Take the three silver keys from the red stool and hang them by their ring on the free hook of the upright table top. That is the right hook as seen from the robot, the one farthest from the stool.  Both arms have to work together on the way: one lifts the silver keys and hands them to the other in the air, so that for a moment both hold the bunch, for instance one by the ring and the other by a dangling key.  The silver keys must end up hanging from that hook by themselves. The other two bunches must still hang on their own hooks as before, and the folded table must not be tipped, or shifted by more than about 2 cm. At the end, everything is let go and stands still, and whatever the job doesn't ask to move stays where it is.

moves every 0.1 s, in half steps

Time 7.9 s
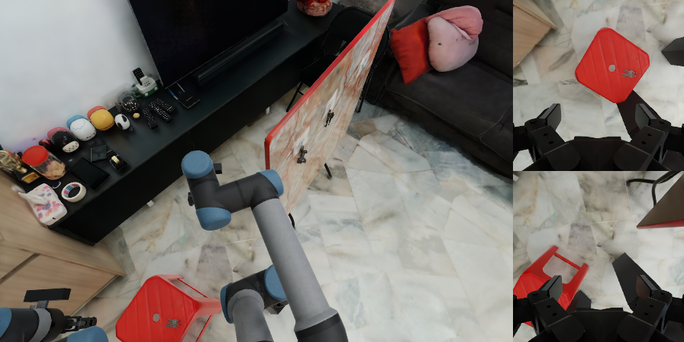C561 R464714334501600500600499507085 L376712246501600501600499505085

R494492502500494500488 L504510500500506500500
R488486503500490500488 L509520501500514500500
R475466508500474500477 L522548500500530500500
R462450512500462500477 L534574499500546500500
R444426517498444501472 L551612498500570500500
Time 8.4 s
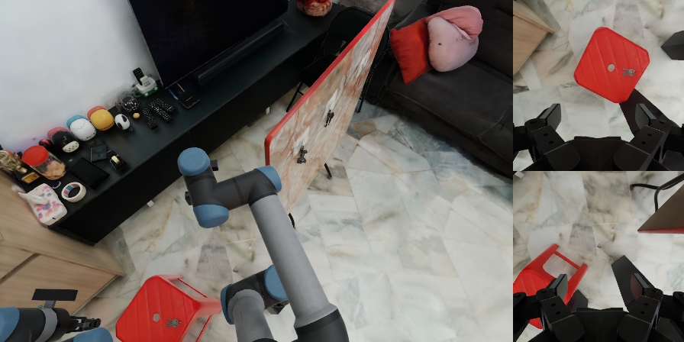C561 R461710335500600501599499515070 L377716247501600501600499495085

R429406522498428501477 L566642496501588502500
R415390525497416499472 L576668496501606502495
R407380527497408499476 L585684494502616499495
R403374528499404498472 L588694493503624497490
R399372528499402498477 L590700492504628494490
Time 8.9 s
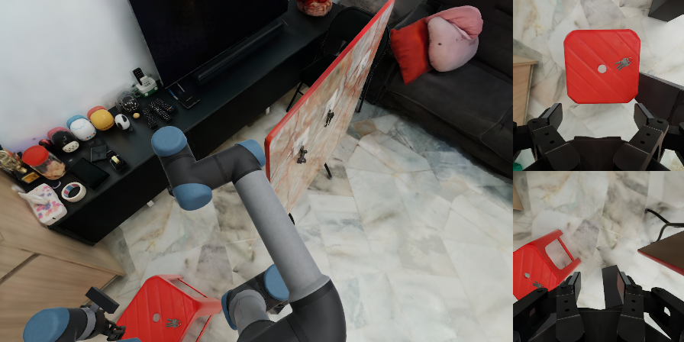C561 R449693339500600501584500555041 L388740247502600501583499444081

R401372527500402500477 L594702491506630489488
R401374527498402501481 L594704491509632485490
R411386525498412501489 L594702491507628482493
R419398524497420499493 L591700489509624481495
R436422518497438499500 L584694488507606482500
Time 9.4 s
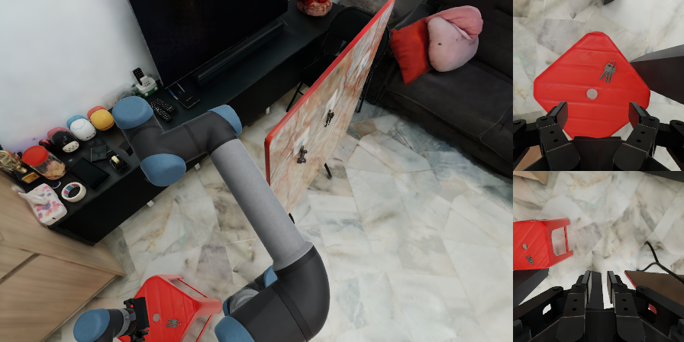C561 R435675344500600501549500587020 L402770247511599502530499405070

R451440512499452498500 L577690487506590484500
R468464507499468498500 L564678486503566488500
R482480503499482498500 L555670485501546491500
R489490500499490498500 L541648485499530494500
R496498500 L533628486498516496500
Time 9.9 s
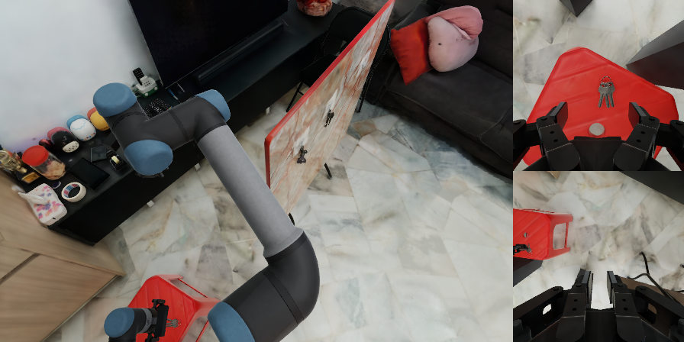C561 R430669345500600501534499594020 L411796247517599500497500400070

L524598485499508498500
L519574488
L512548488
L507530491
L505516491
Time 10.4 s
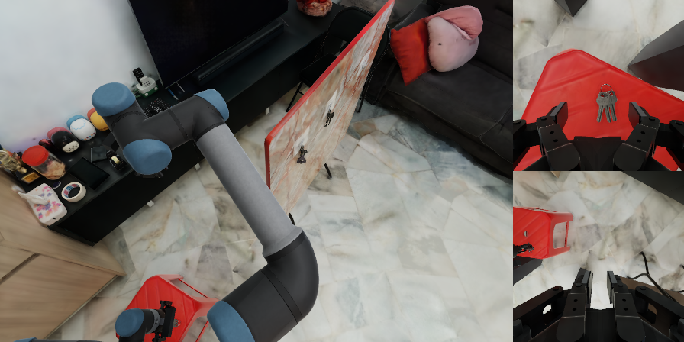C561 R430669345501600500533500594020 L414807247517598500495501400070

L503508492
L501504493
L501504493
L501502493
L502502495
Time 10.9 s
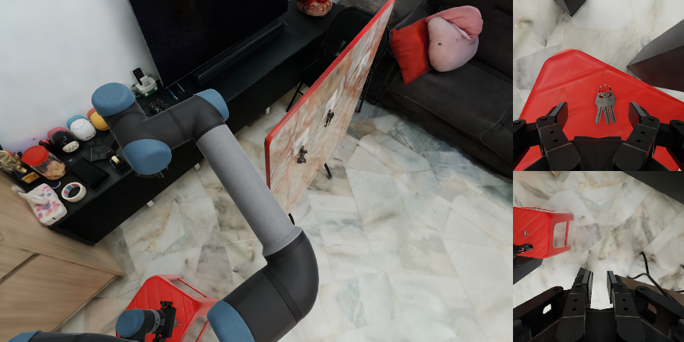C561 R430669345501600500533500594020 L414808246517598499495500400070

hold
hold
hold
hold
hold
L500506500500500500484
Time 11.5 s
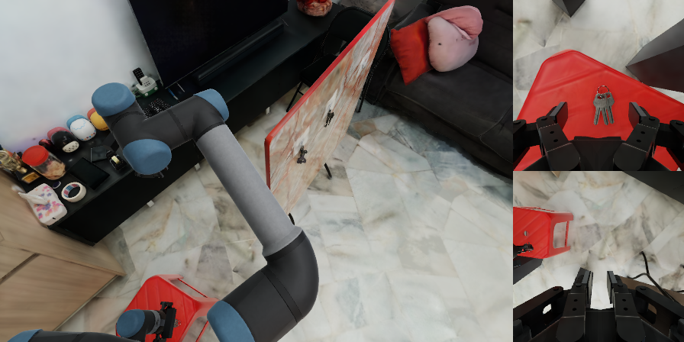C561 R430669345501600500533500594020 L414808245517598499495500400070

L499512498500500500484
L499528494500498500476
L502544488500496500476
L503550488500496500485
L503552486500496500492
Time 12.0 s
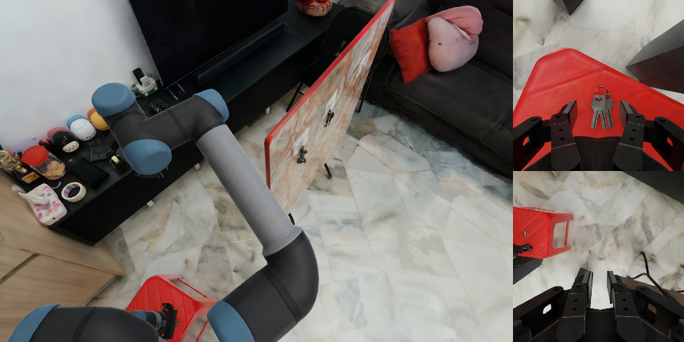C561 R430669345501600500533500594020 L414812245518598499496500400047

L504544490
L503536492
L502526495
L502518495
L501512497
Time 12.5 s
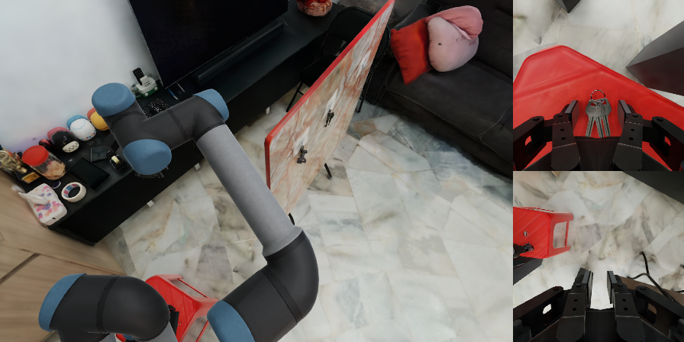C561 R430669345501600500533500594020 L415817243518598499497500400045

L502506499
hold
hold
hold
hold
L500502500500500500494
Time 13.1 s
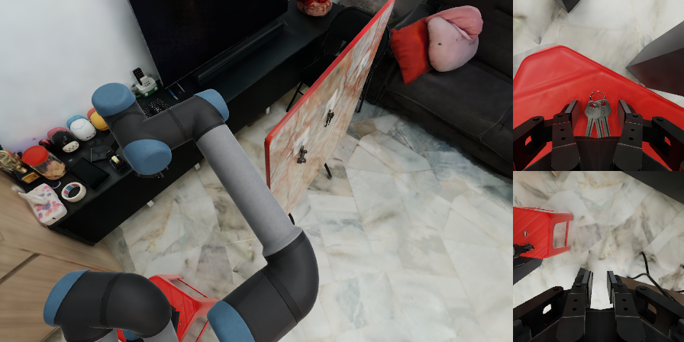C561 R430669345501600500533500594020 L415818243518598499497500400045

L498502501500500500494
L498502501500500500460
L498500501500500500460
L498500501500500500460
L500500500500500500460
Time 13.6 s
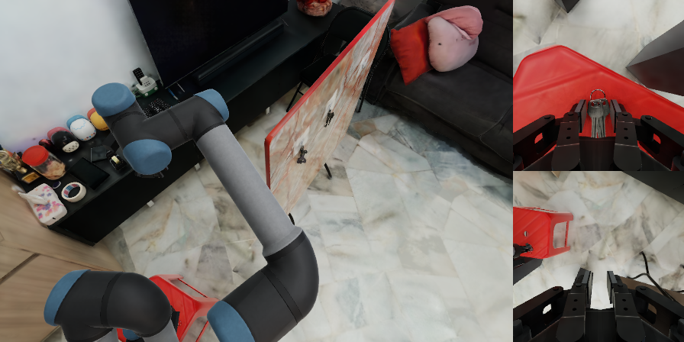C561 R430669345501600500533500594020 L415818243518598499497500400024

L500500500500500500471
L499494498500500500480
L499494498500500500481
L499494498500500500481
L499496498
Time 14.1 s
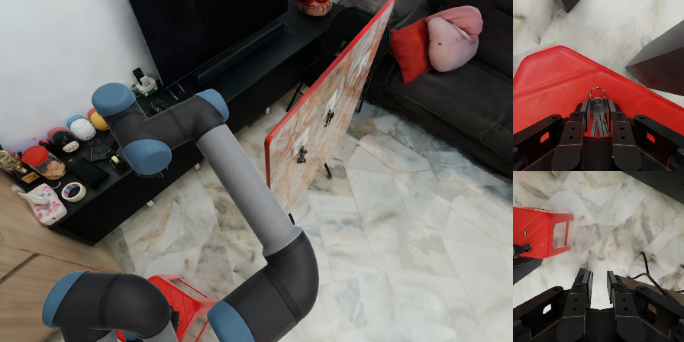C561 R430669345501600500533500594020 L415818243518598499497500400019

hold
hold
hold
hold
hold
hold
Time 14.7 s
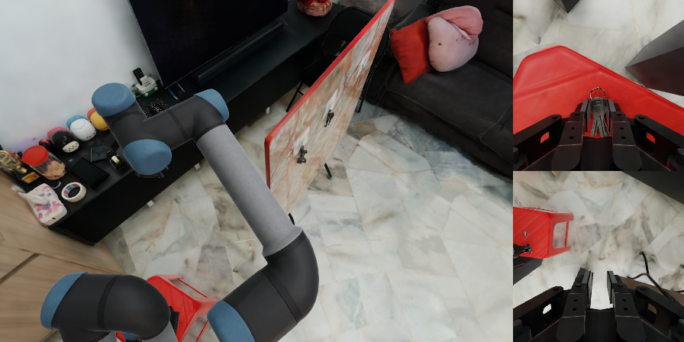C561 R430669345501600500533500594020 L415817243518598499497500400019

hold
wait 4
L500492504
L501484506
L501464517504496498490
L500446526506494498490
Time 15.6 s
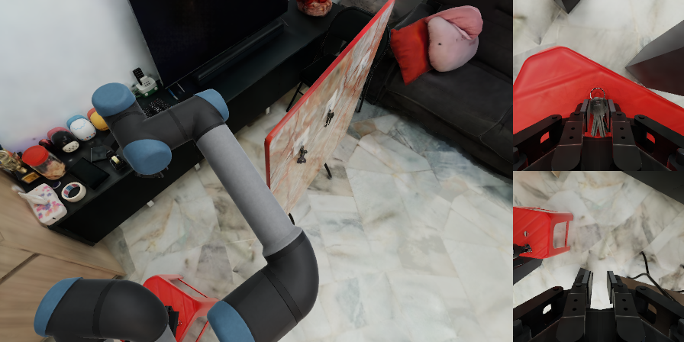C561 R430669345501600500533500594020 L415816243518598499497500400019

L503416549515488494490
L507392569522482491490
L512370595532470484490
L517354617543462478490
L520344633551454472490
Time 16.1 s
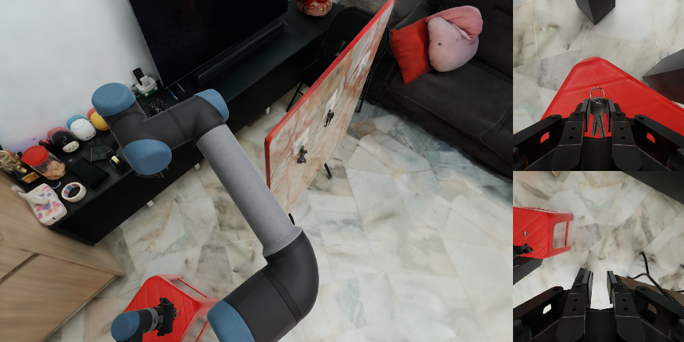C561 R430669345501600500533500594020 L416800254523596514509512401019

L522336645555450466490
L523332651557448460490
L523328657560448457490
L524326659560448453490
L524326659559450449490
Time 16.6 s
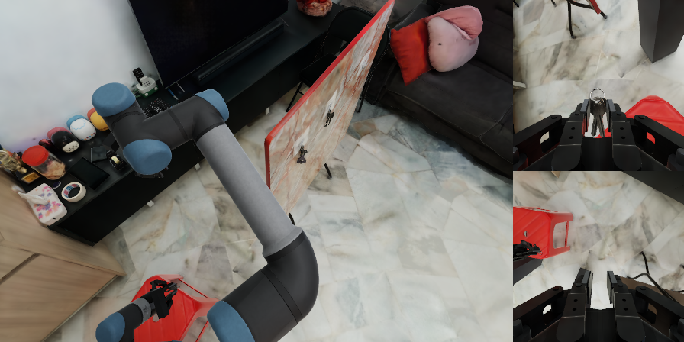C561 R430669345501600500533500594020 L420775277532581548539535415019

L524324659557452445490
L525326657556456442490
L525326655554460438490
R500504500 L525328655553462436490
R500516500 L526328654553466432490
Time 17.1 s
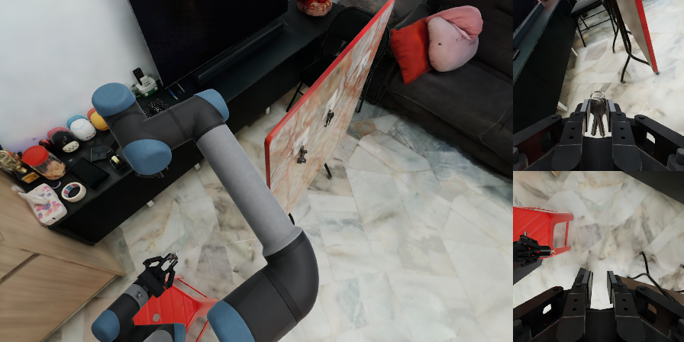C561 R430669345501600500533500594020 L423749300538552577568540439019

R500528500 L526330654553468430490
R502548499 L528330653552474428490
R502566499 L528330653551476426490
R504584498 L527332649549482425490
R504598498 L526336648549484425490
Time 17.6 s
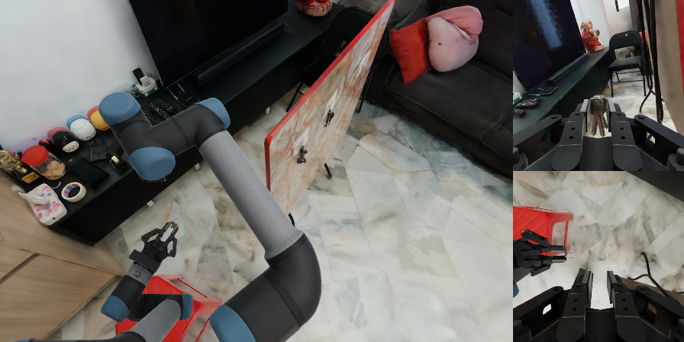C561 R430677345501600500533500594020 L426724323538515591588524460019

R504598498 L524352633543490432490
R504592498 L522368619539492438490
R502574499 L518398592530496453490
R502558499 L515422570523496462490
R502538499 L511452545514498477490
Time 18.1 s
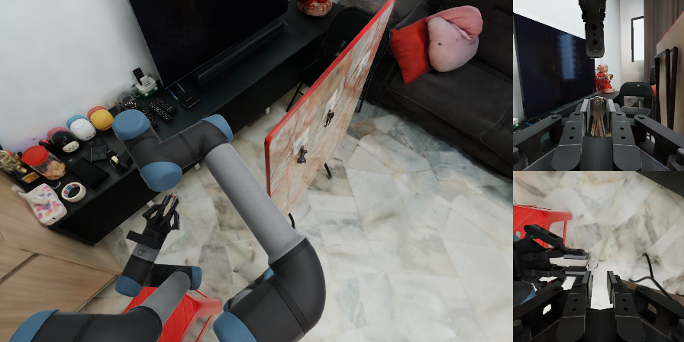C561 R431689345501600500533500594020 L429705340534487593594504466019

R500524500 L508472529509500485490
R500512500 L505486517505500491490
R500506500 L504494509
L505500507
L504502505
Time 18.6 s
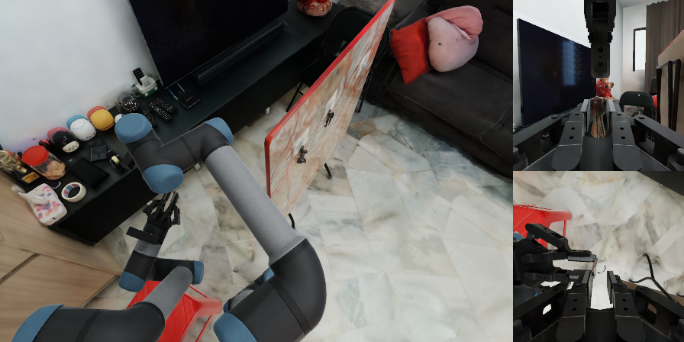C561 R431691345501600500533500594020 L429702342533483593594500467019

L503502503
hold
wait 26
R501500502500494500500 L500500500498502494490
R501500502500490500500 L500500500495502487490
R502502504498476501500 L500500500489506470490
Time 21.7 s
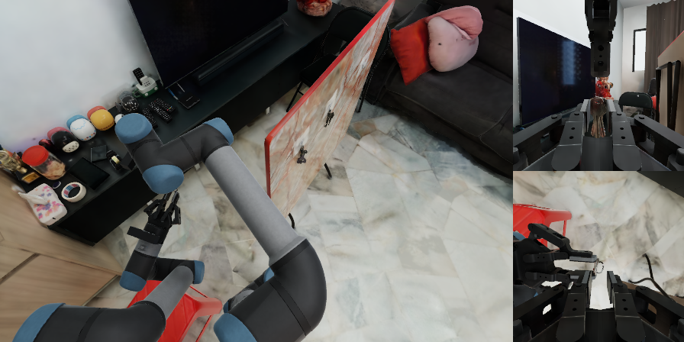C561 R431691345501600500532500595020 L430702342533482593594499466019

R502502506498464501500 L500500500482508453490
R503504507498444501500 L500500500475512430490
R504504509500430500500 L500500500469516411490
R507504510500416500500 L501500502462520395490
R507504512500408500500 L501500502460522385490
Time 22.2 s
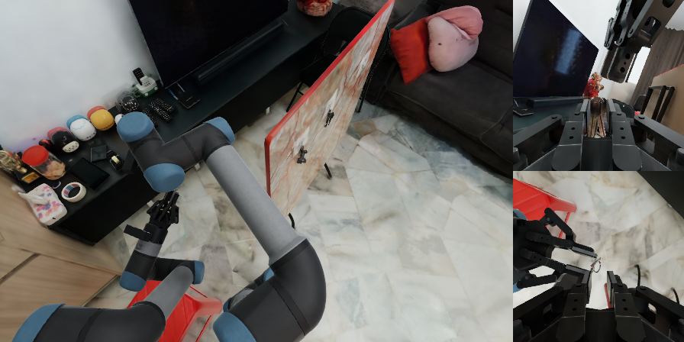C561 R431691346500600500503500600020 L429702342533483593584460463019

R507506512500404500500 L503500501457522379490
R508506514500400500500 L501500502456524377490
R507510512500406500500 L501500502456524377490
R507512512500410500500 L501500502456524377490
R505516511500426500500 L501500502462520390490
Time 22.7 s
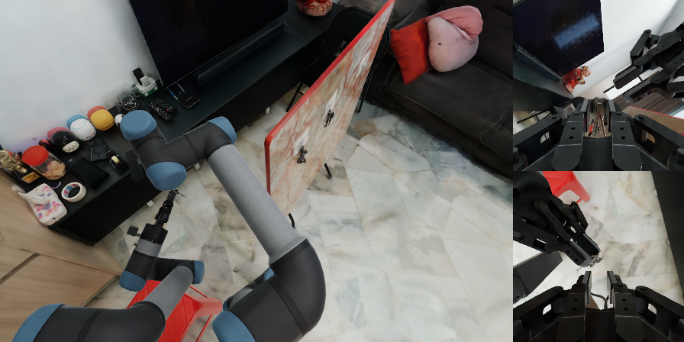C561 R432691347500600500459500591020 L430702342533483593543415469019

R504520509500438500500 L501500502464518400490
R502522506500456500500 L501500502473514422490
R502522504500472500500 L501500502479510441490
R501520502500484500500 L503500501486508462490
R501518502500492500500 L503500501492504477490
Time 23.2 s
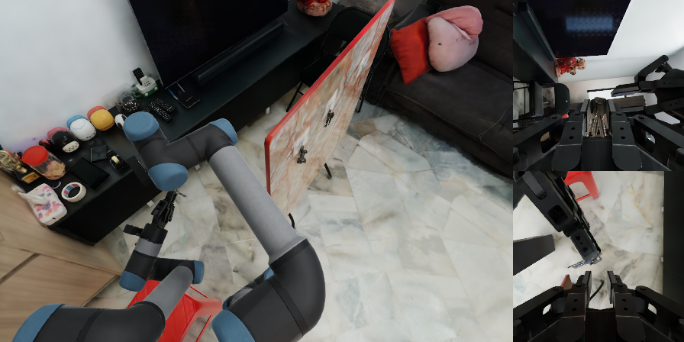C561 R433694348500600500436500577020 L429702343533483593499402482019

R501512502 L503500501495502487490
R502508499 L503500501498502494490
R502506499
R502504499
hold
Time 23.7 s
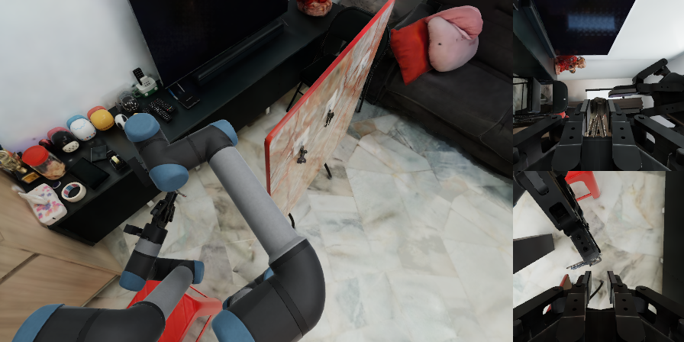C561 R433695348500600500435500576020 L429703343533483593495401484019

hold
hold
hold
hold
hold
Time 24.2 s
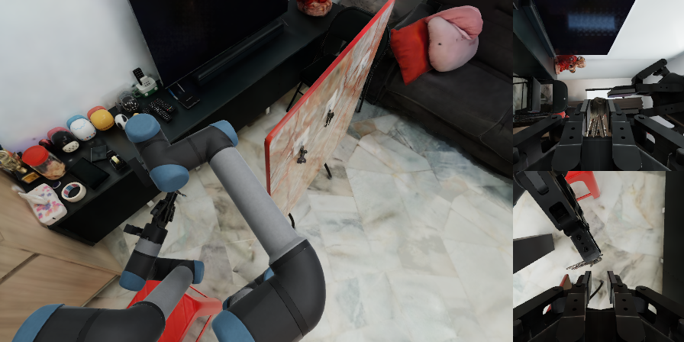C561 R433695348500600500435500576020 L430703343533483593495401484019

hold
hold
hold
hold
hold
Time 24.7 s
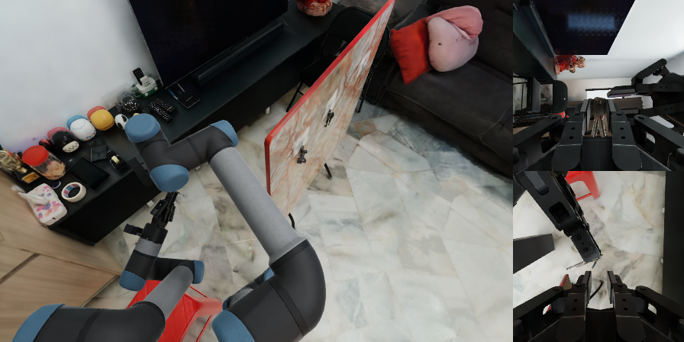C561 R433695348500600500435500576020 L430702343533483593495401484019

hold
hold
hold
hold
hold
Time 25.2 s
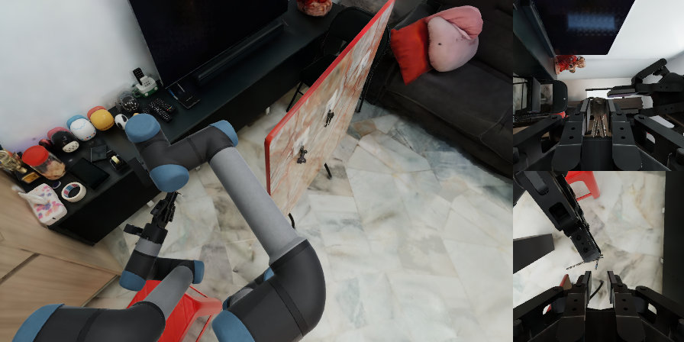C561 R433695348500600500435500576020 L430702343533483593495401484019

hold
hold
hold
hold
hold
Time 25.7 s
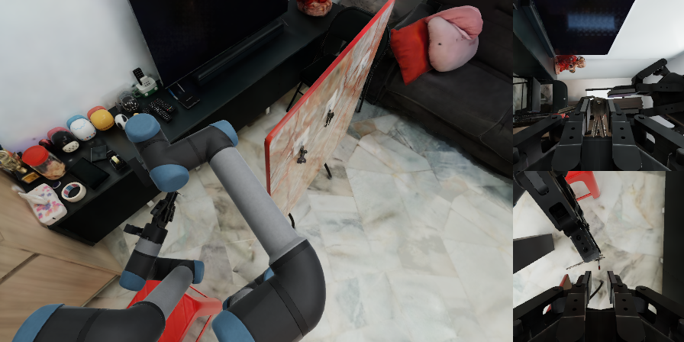C561 R433695348500600500435500576020 L430702343533483593495401484019

hold
hold
hold
hold
hold
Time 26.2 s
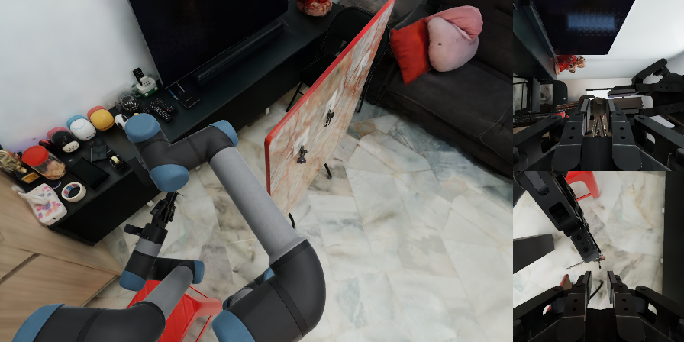C561 R433695348500600500435500576020 L430702343533483593495401484019

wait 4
R498504501500496500500
R497506499500492500500
R495514498500484500492
R492520497500476500492
R492522497500476500492
R492522497500478500490
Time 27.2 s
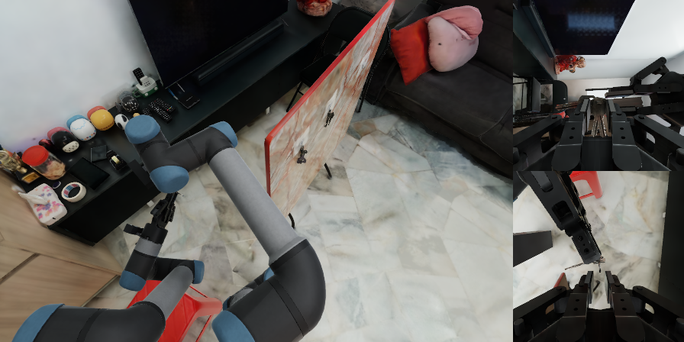C561 R432697348500600501429499571014 L430702343533483593495401484019

R494518496499484498500
R497514497499490498500
R497510497499494498500
R497508499
R499506498
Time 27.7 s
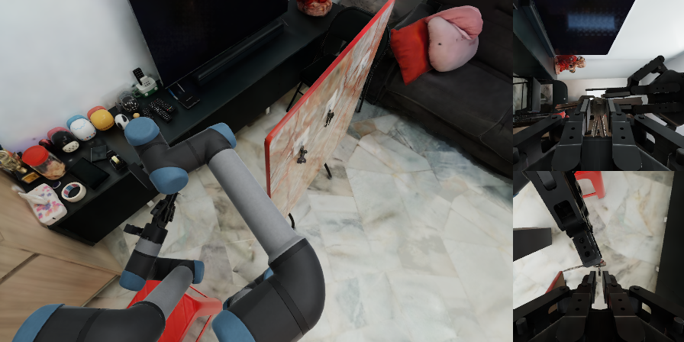C561 R432698348500600500426500567010 L430702343533483593495401484019

R500504500
hold
R500502500500498500490
R500502500500500500490
R500502500500500500490
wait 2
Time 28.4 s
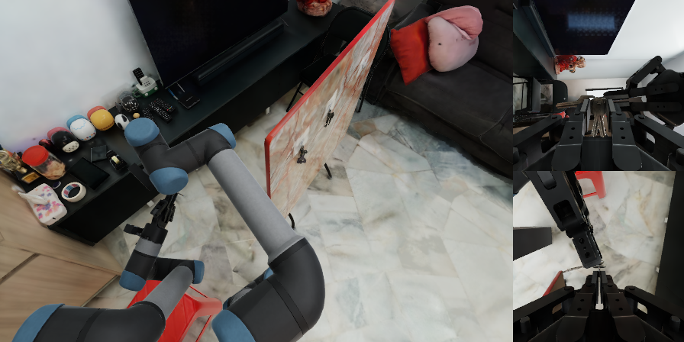C561 R432699348500600500425500566003 L430702343533483593495401484019

hold
hold
hold
hold
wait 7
L500500500500500500514
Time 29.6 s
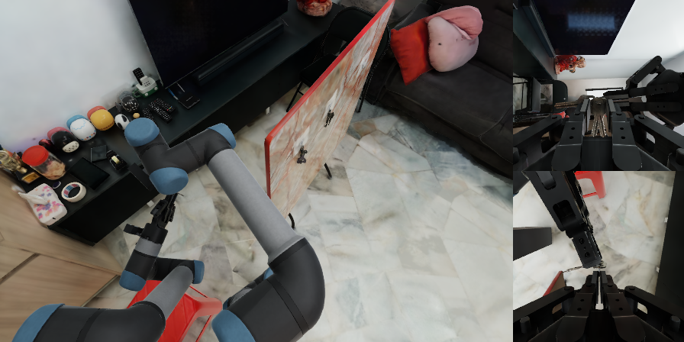C561 R432699348500600500425500567003 L430702343533483593495401484019

L500500500500500500512
L500500500500500500512
L500500500500500500512
L500500500500500500511
hold
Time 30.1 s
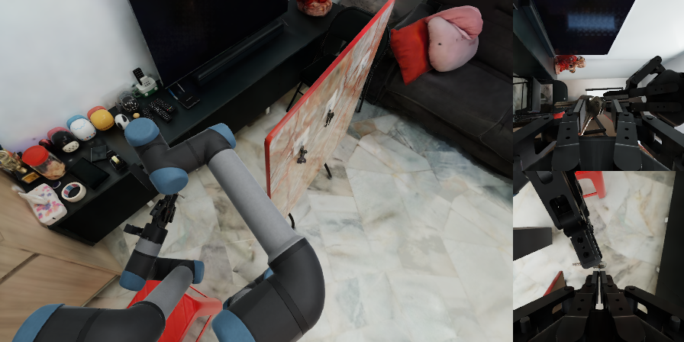C561 R432699348501600500425500567003 L430702343533483593495401484031

hold
hold
hold
hold
hold
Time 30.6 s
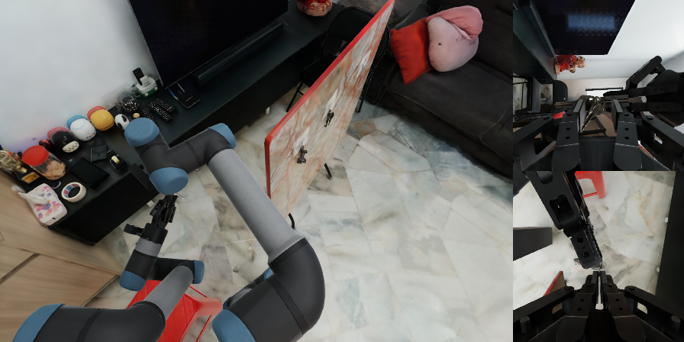C561 R432699348501600500425500567003 L430702343533483593495401484031

hold
L497502493500500500511
L495502487500500500511
R500498500 L487506464500500500518
R500496500 L480510443500500500518
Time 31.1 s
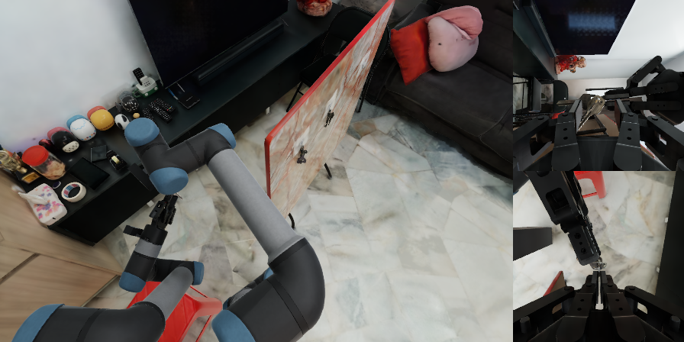C561 R432699348501600500425500567003 L429703341533483593495401484040

R500486504 L471512421502500499511
R501476506 L466512406502500499507
R505454513501502502497 L468510414
R510436519 L472506425
R525410528502512504497 L481502450
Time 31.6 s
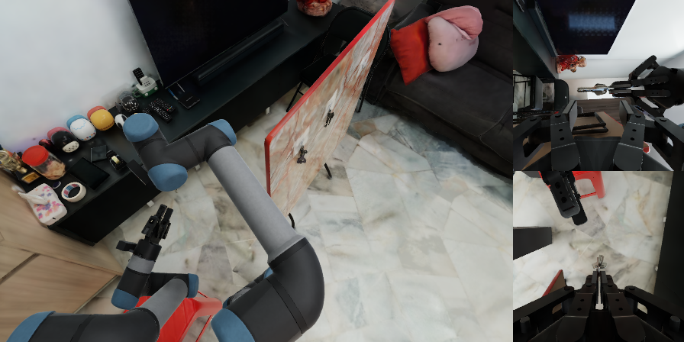C561 R432694349500600500426500567003 L425706329533483593494401484049

R539388536504520505497 L487498469
R559368542506534508497 L492496482
R576352546509544511497 L495496489
R597340550513560516497 L497494493
R613334552517570519497 L498494494
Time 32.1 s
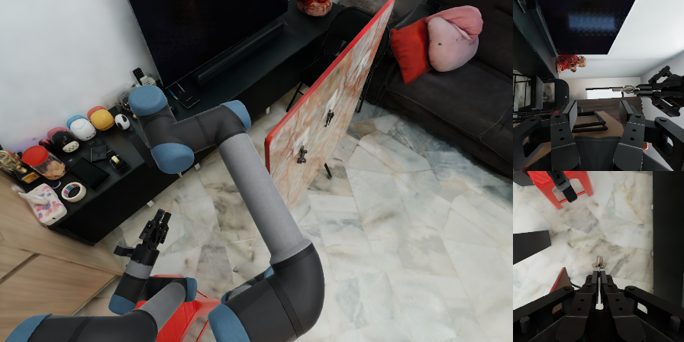C561 R441675356496600504439494579003 L424706327533483593494401484049

R624330552519580520497 L497494497
R633328552520584522497 L497496499
R637326552520588522497
R639326552521590524497
R641326551521590524497
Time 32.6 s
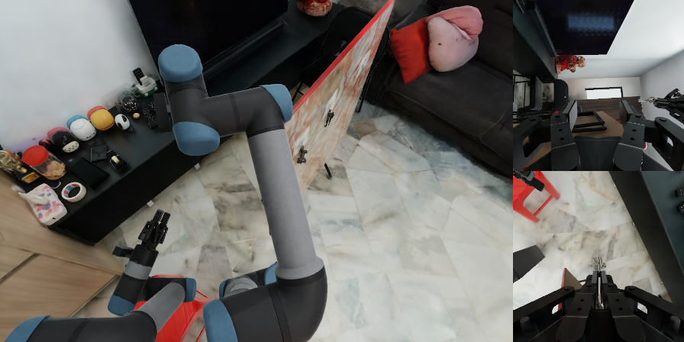C561 R461649365490598518479481596003 L424706326533483593494402484049

R641328551521590524497
R646338553521584524497
R652350555522580521497
R661372557522570521497
R669392561523562518497
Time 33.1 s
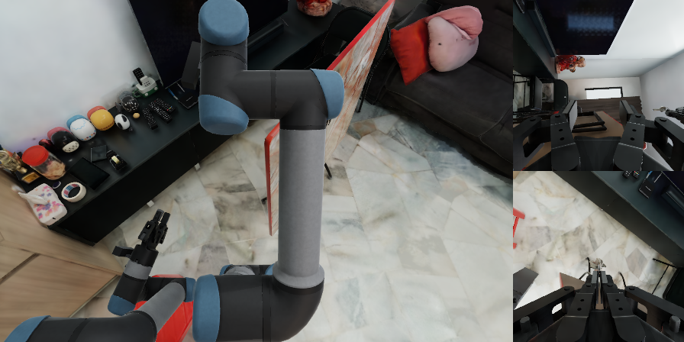C561 R483626373489594533523470592003 L424705326533482593494402483049

R680422567525548518497
R690444569526538515497
R700464571530528513497
R705476574531522511497
R710486574531518511497
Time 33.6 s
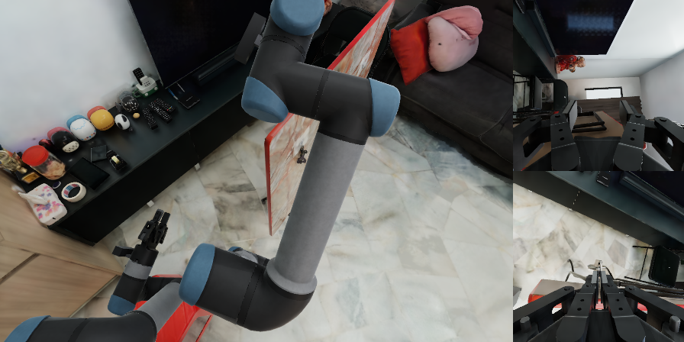C561 R511618384490587547544461581003 L424705326533482593494402483049

R712492575532516508497
R715494576532514508497
R715496576532514508497
R714502579532514508497
R712508579530514509497
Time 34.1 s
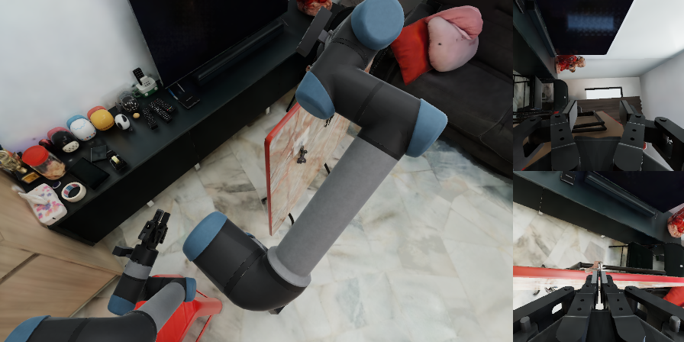C561 R543617396490578562551451570003 L424705326533482593494402483049

R705524582529514507497
R698538587527512508497
R687558592527512506497
R677576599527512506497
R666598603524512505497
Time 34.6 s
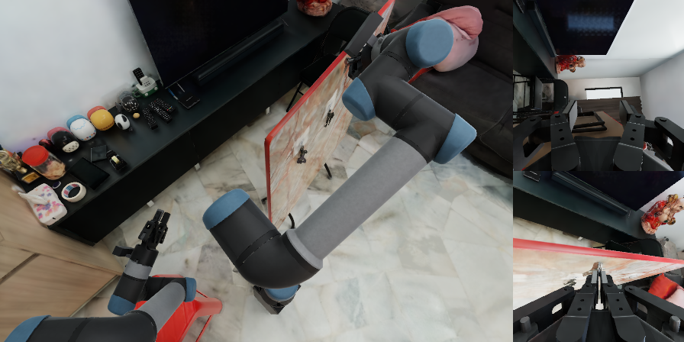C561 R569622408491569572557444560003 L424706326533483593494402483049

R656612607524510505497
R651624610524510505497
R648632613522510506497
R644636615522510506497
R644638615522510506497
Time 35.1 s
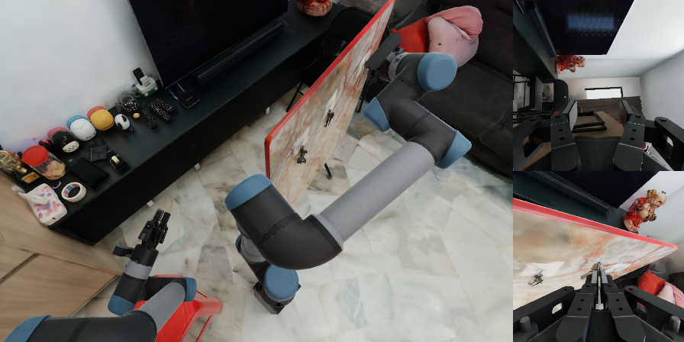C561 R594641427494558581562438549003 L424706326533483593494402483049

R636632610521510504497
R629626604521510504497
R612610589517508504497
R598598578515508505497
R577576559512506503497
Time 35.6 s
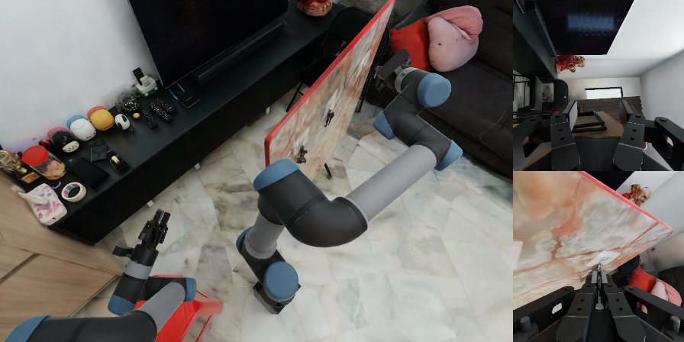C561 R613658441497550587565435540003 L424706326533483593494402483049

R558560545510504502497
R539538529505504502497
R525524518
R515512509
R509506505
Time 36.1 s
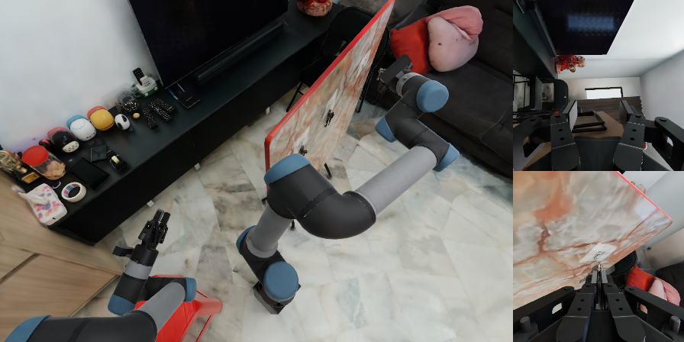C561 R618664446498547588566435537003 L424706326533483593494402483049

R505502502
hold
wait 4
R500504504502498499497
R502508510504498500497
R504520524509498501497
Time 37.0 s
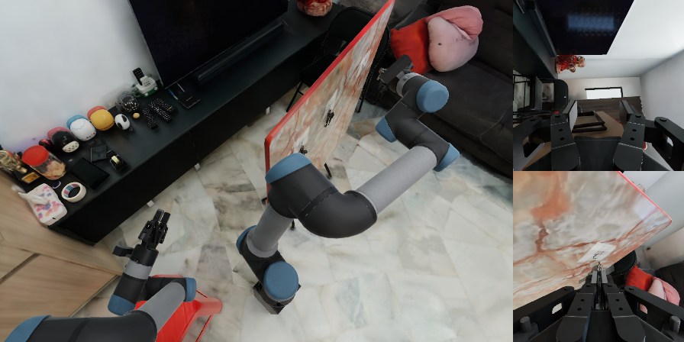C561 R619664447498547588566434536003 L424706326533483593494402483049

R507530536511498500497
R511548556518498501497
R512560573520496502497
R515576591527494502497
R516586604529494503497
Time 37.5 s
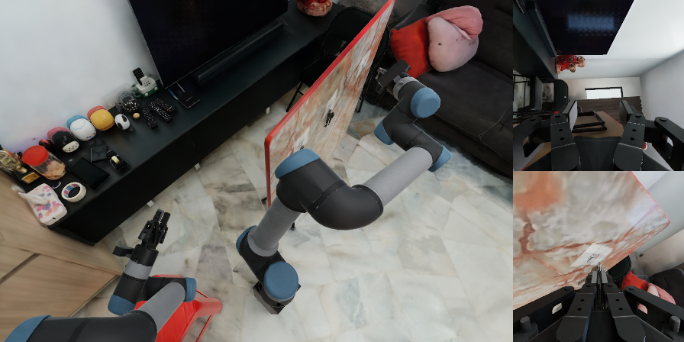C561 R622671455497538592566431530003 L424706326533483593494402483049

R518594614534494503497
R518598618536494502497
R518600623536494502497
R518600623536494502497
R517596617534492503497
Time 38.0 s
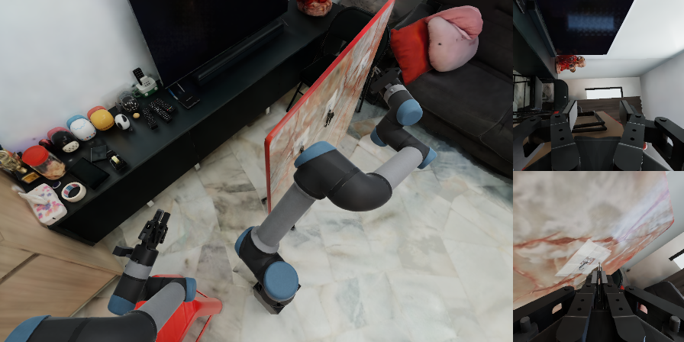C561 R626685473495521598566428519003 L424706326533483593494402483049

R515592611533494501497
R512580595529494501497
R509570583524494501497
R505554563518496501497
R501542549513496501497
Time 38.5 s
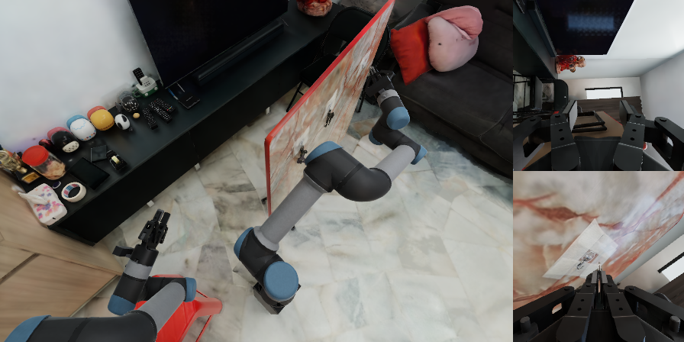C561 R629696486492507599566426510003 L424706326533483593494402483049

R498528531509498501497
R496518521505498502497
R494512511
R494506507
R493504505
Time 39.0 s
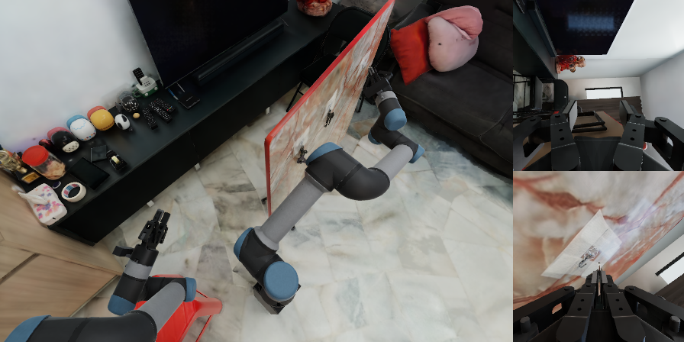C561 R629698489492504600567426508003 L424706326533483593494402483049

R495504504
R495502504
R496502502
hold
hold
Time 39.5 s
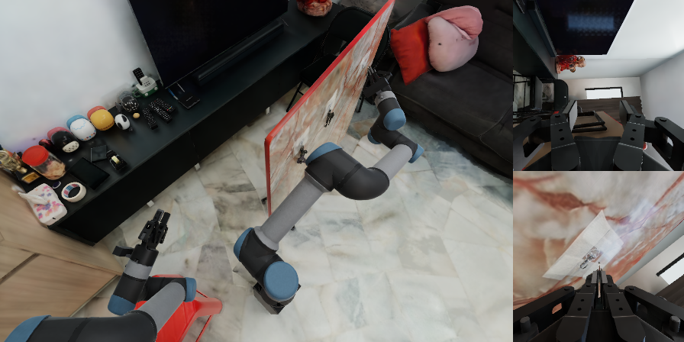C561 R628699490491504600567426509003 L424706326533483593494402483049

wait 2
R499502503
R499502507
R495504515
R493506525
R491508530
R490508533
R492510527
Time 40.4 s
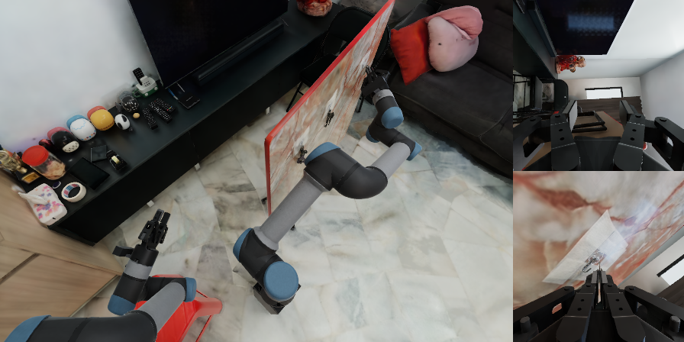C561 R627700493491504600567426509003 L424706326533483593494402483049

R493512520
R497514512
R497518508
R499520503
R498522501
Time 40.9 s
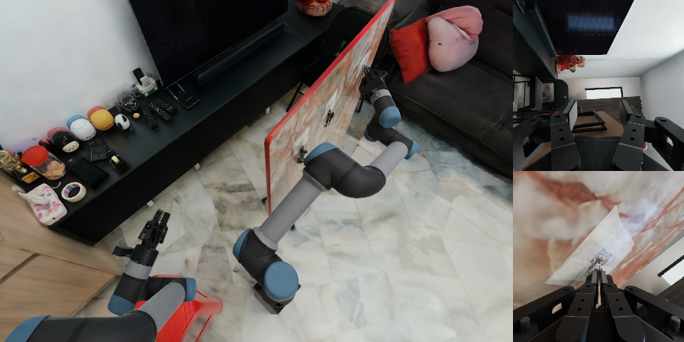C561 R626701495491504600567426509003 L424706326533483593494402483049

R497520499
R499518498
R500514500
R500510500
R500508500
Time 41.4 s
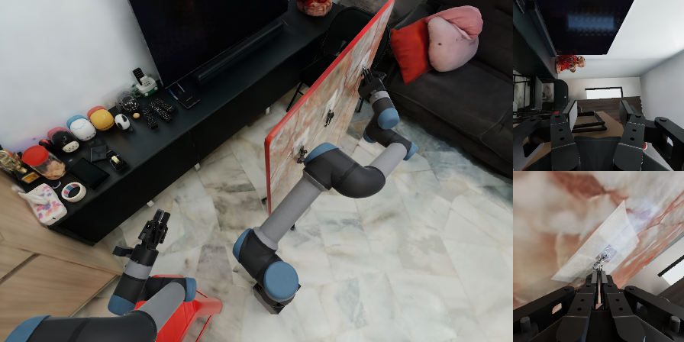C561 R626704495491504600567426509003 L424706326533483593494402483049

R500506500
R500504500
R502504499
hold
hold
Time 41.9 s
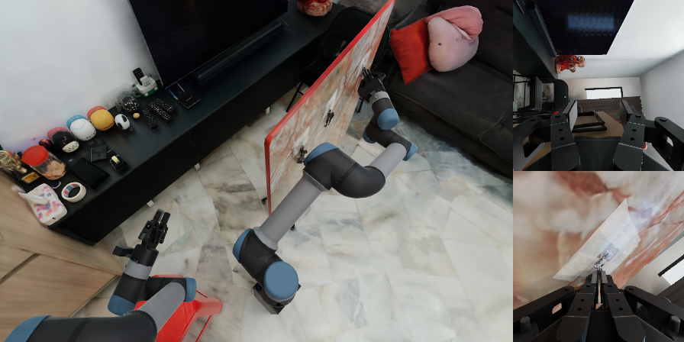C561 R626704495491504600567426509003 L424706326533483593494402483049

hold
hold
hold
R500498500502498499514
R500498500502498499509
R500498500502498499509
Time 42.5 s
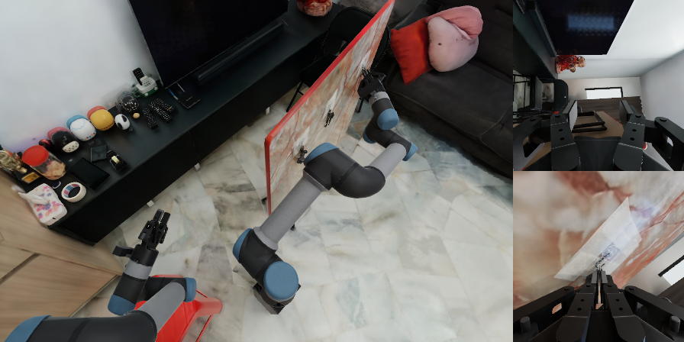C561 R626705495491504600567426509003 L424706326533483593494402483049

R502498499499500498509
hold
hold
hold
R502494499
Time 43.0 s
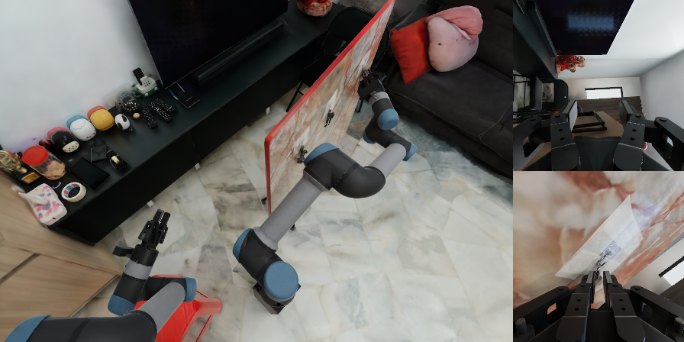C561 R626705495491504599566426509012 L424706326533483593494402483049

R500494500
R500494500
R498494501
R498496501
hold
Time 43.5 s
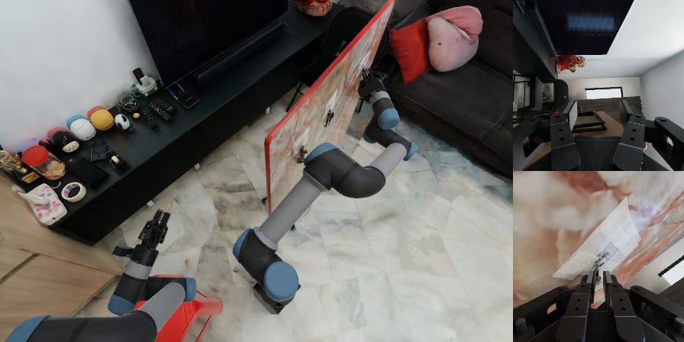C561 R626704495491504600566426509012 L424706326533483593494402483049

R498500501501500502506
R498500501501498502506
R498500501500498500506
R498502501502498499506
hold
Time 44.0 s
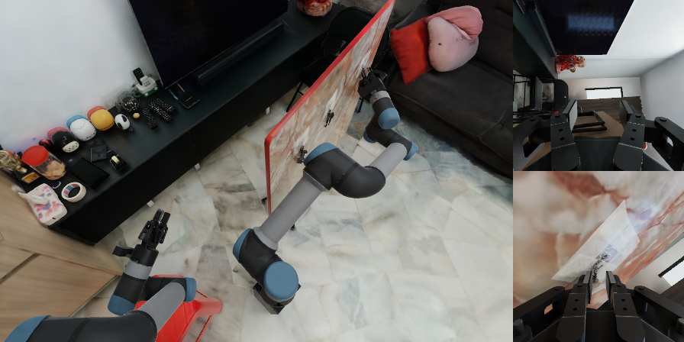C561 R626704495490504599566426509018 L424706326533483593494402483049

R500506500
R502506499
R502506499
R502504499
R502504499
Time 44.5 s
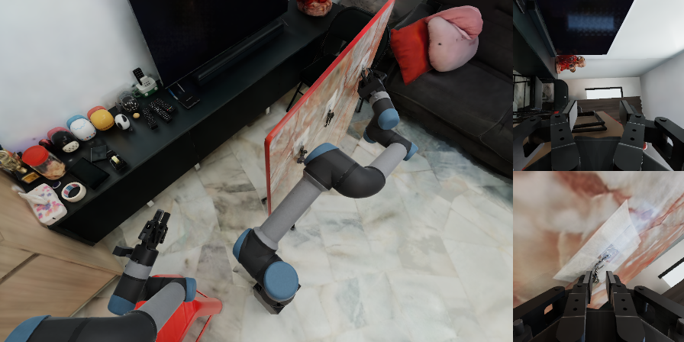C561 R625704495490503599566426509018 L424706326533483593494402483049

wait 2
R502500499
R501500497
R502500484
R505500470
R509496444500502500520
R513490423500500500520
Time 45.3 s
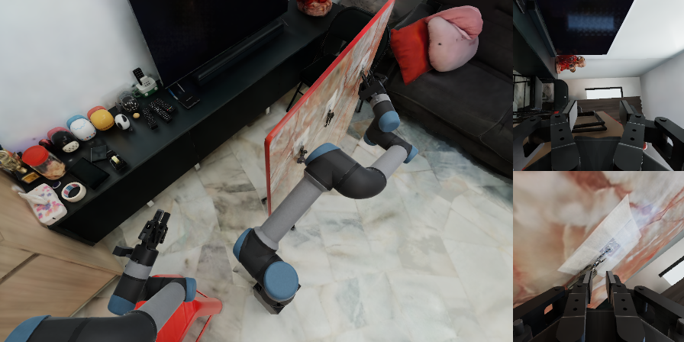C561 R627706492490504599567426509018 L424706326533483593494402483049

R522486404500500500527
R528484392500500500527
R528484403502500499518
R524484418501500497508
R515486444
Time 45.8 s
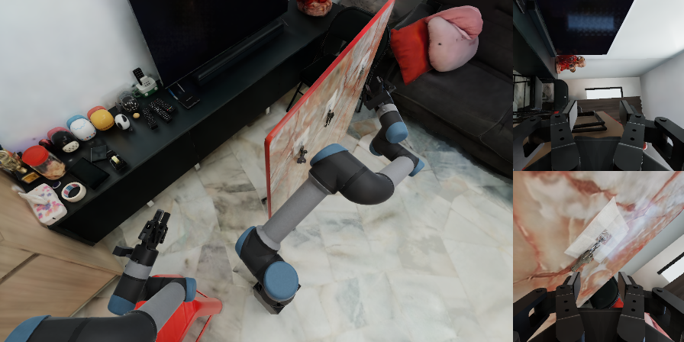C561 R630705479491504599567426509045 L424706326533483593494402483049

R509486464
R503488481
R500488489
R498488494
R497488497
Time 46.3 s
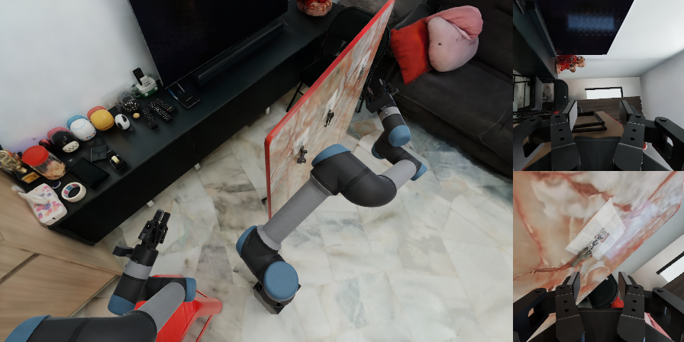C561 R632705474491504599566426509045 L424706326533483593494402483049

R497490499
R498494501
hold
hold
hold
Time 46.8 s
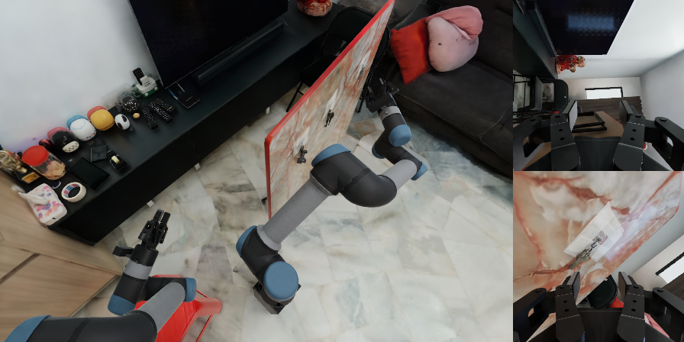C561 R631703474491503599566425509045 L424706326533483593494402483049

hold
hold
hold
hold
hold
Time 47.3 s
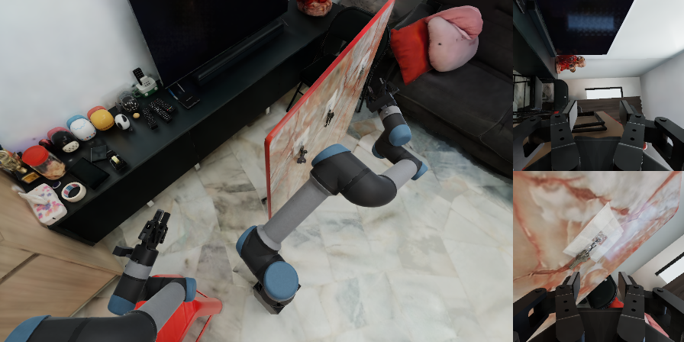C561 R632703474491503600566425509045 L424706326533483593494402483049

R499504503
R499504503
R498504501
R500504500
hold
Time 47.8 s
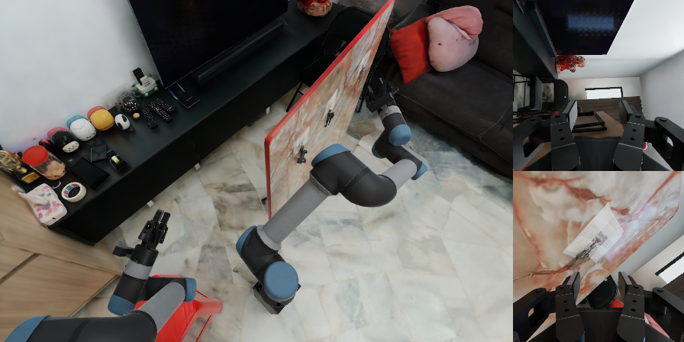C561 R631703474491503600566425509045 L424706326533483593494402483049

done
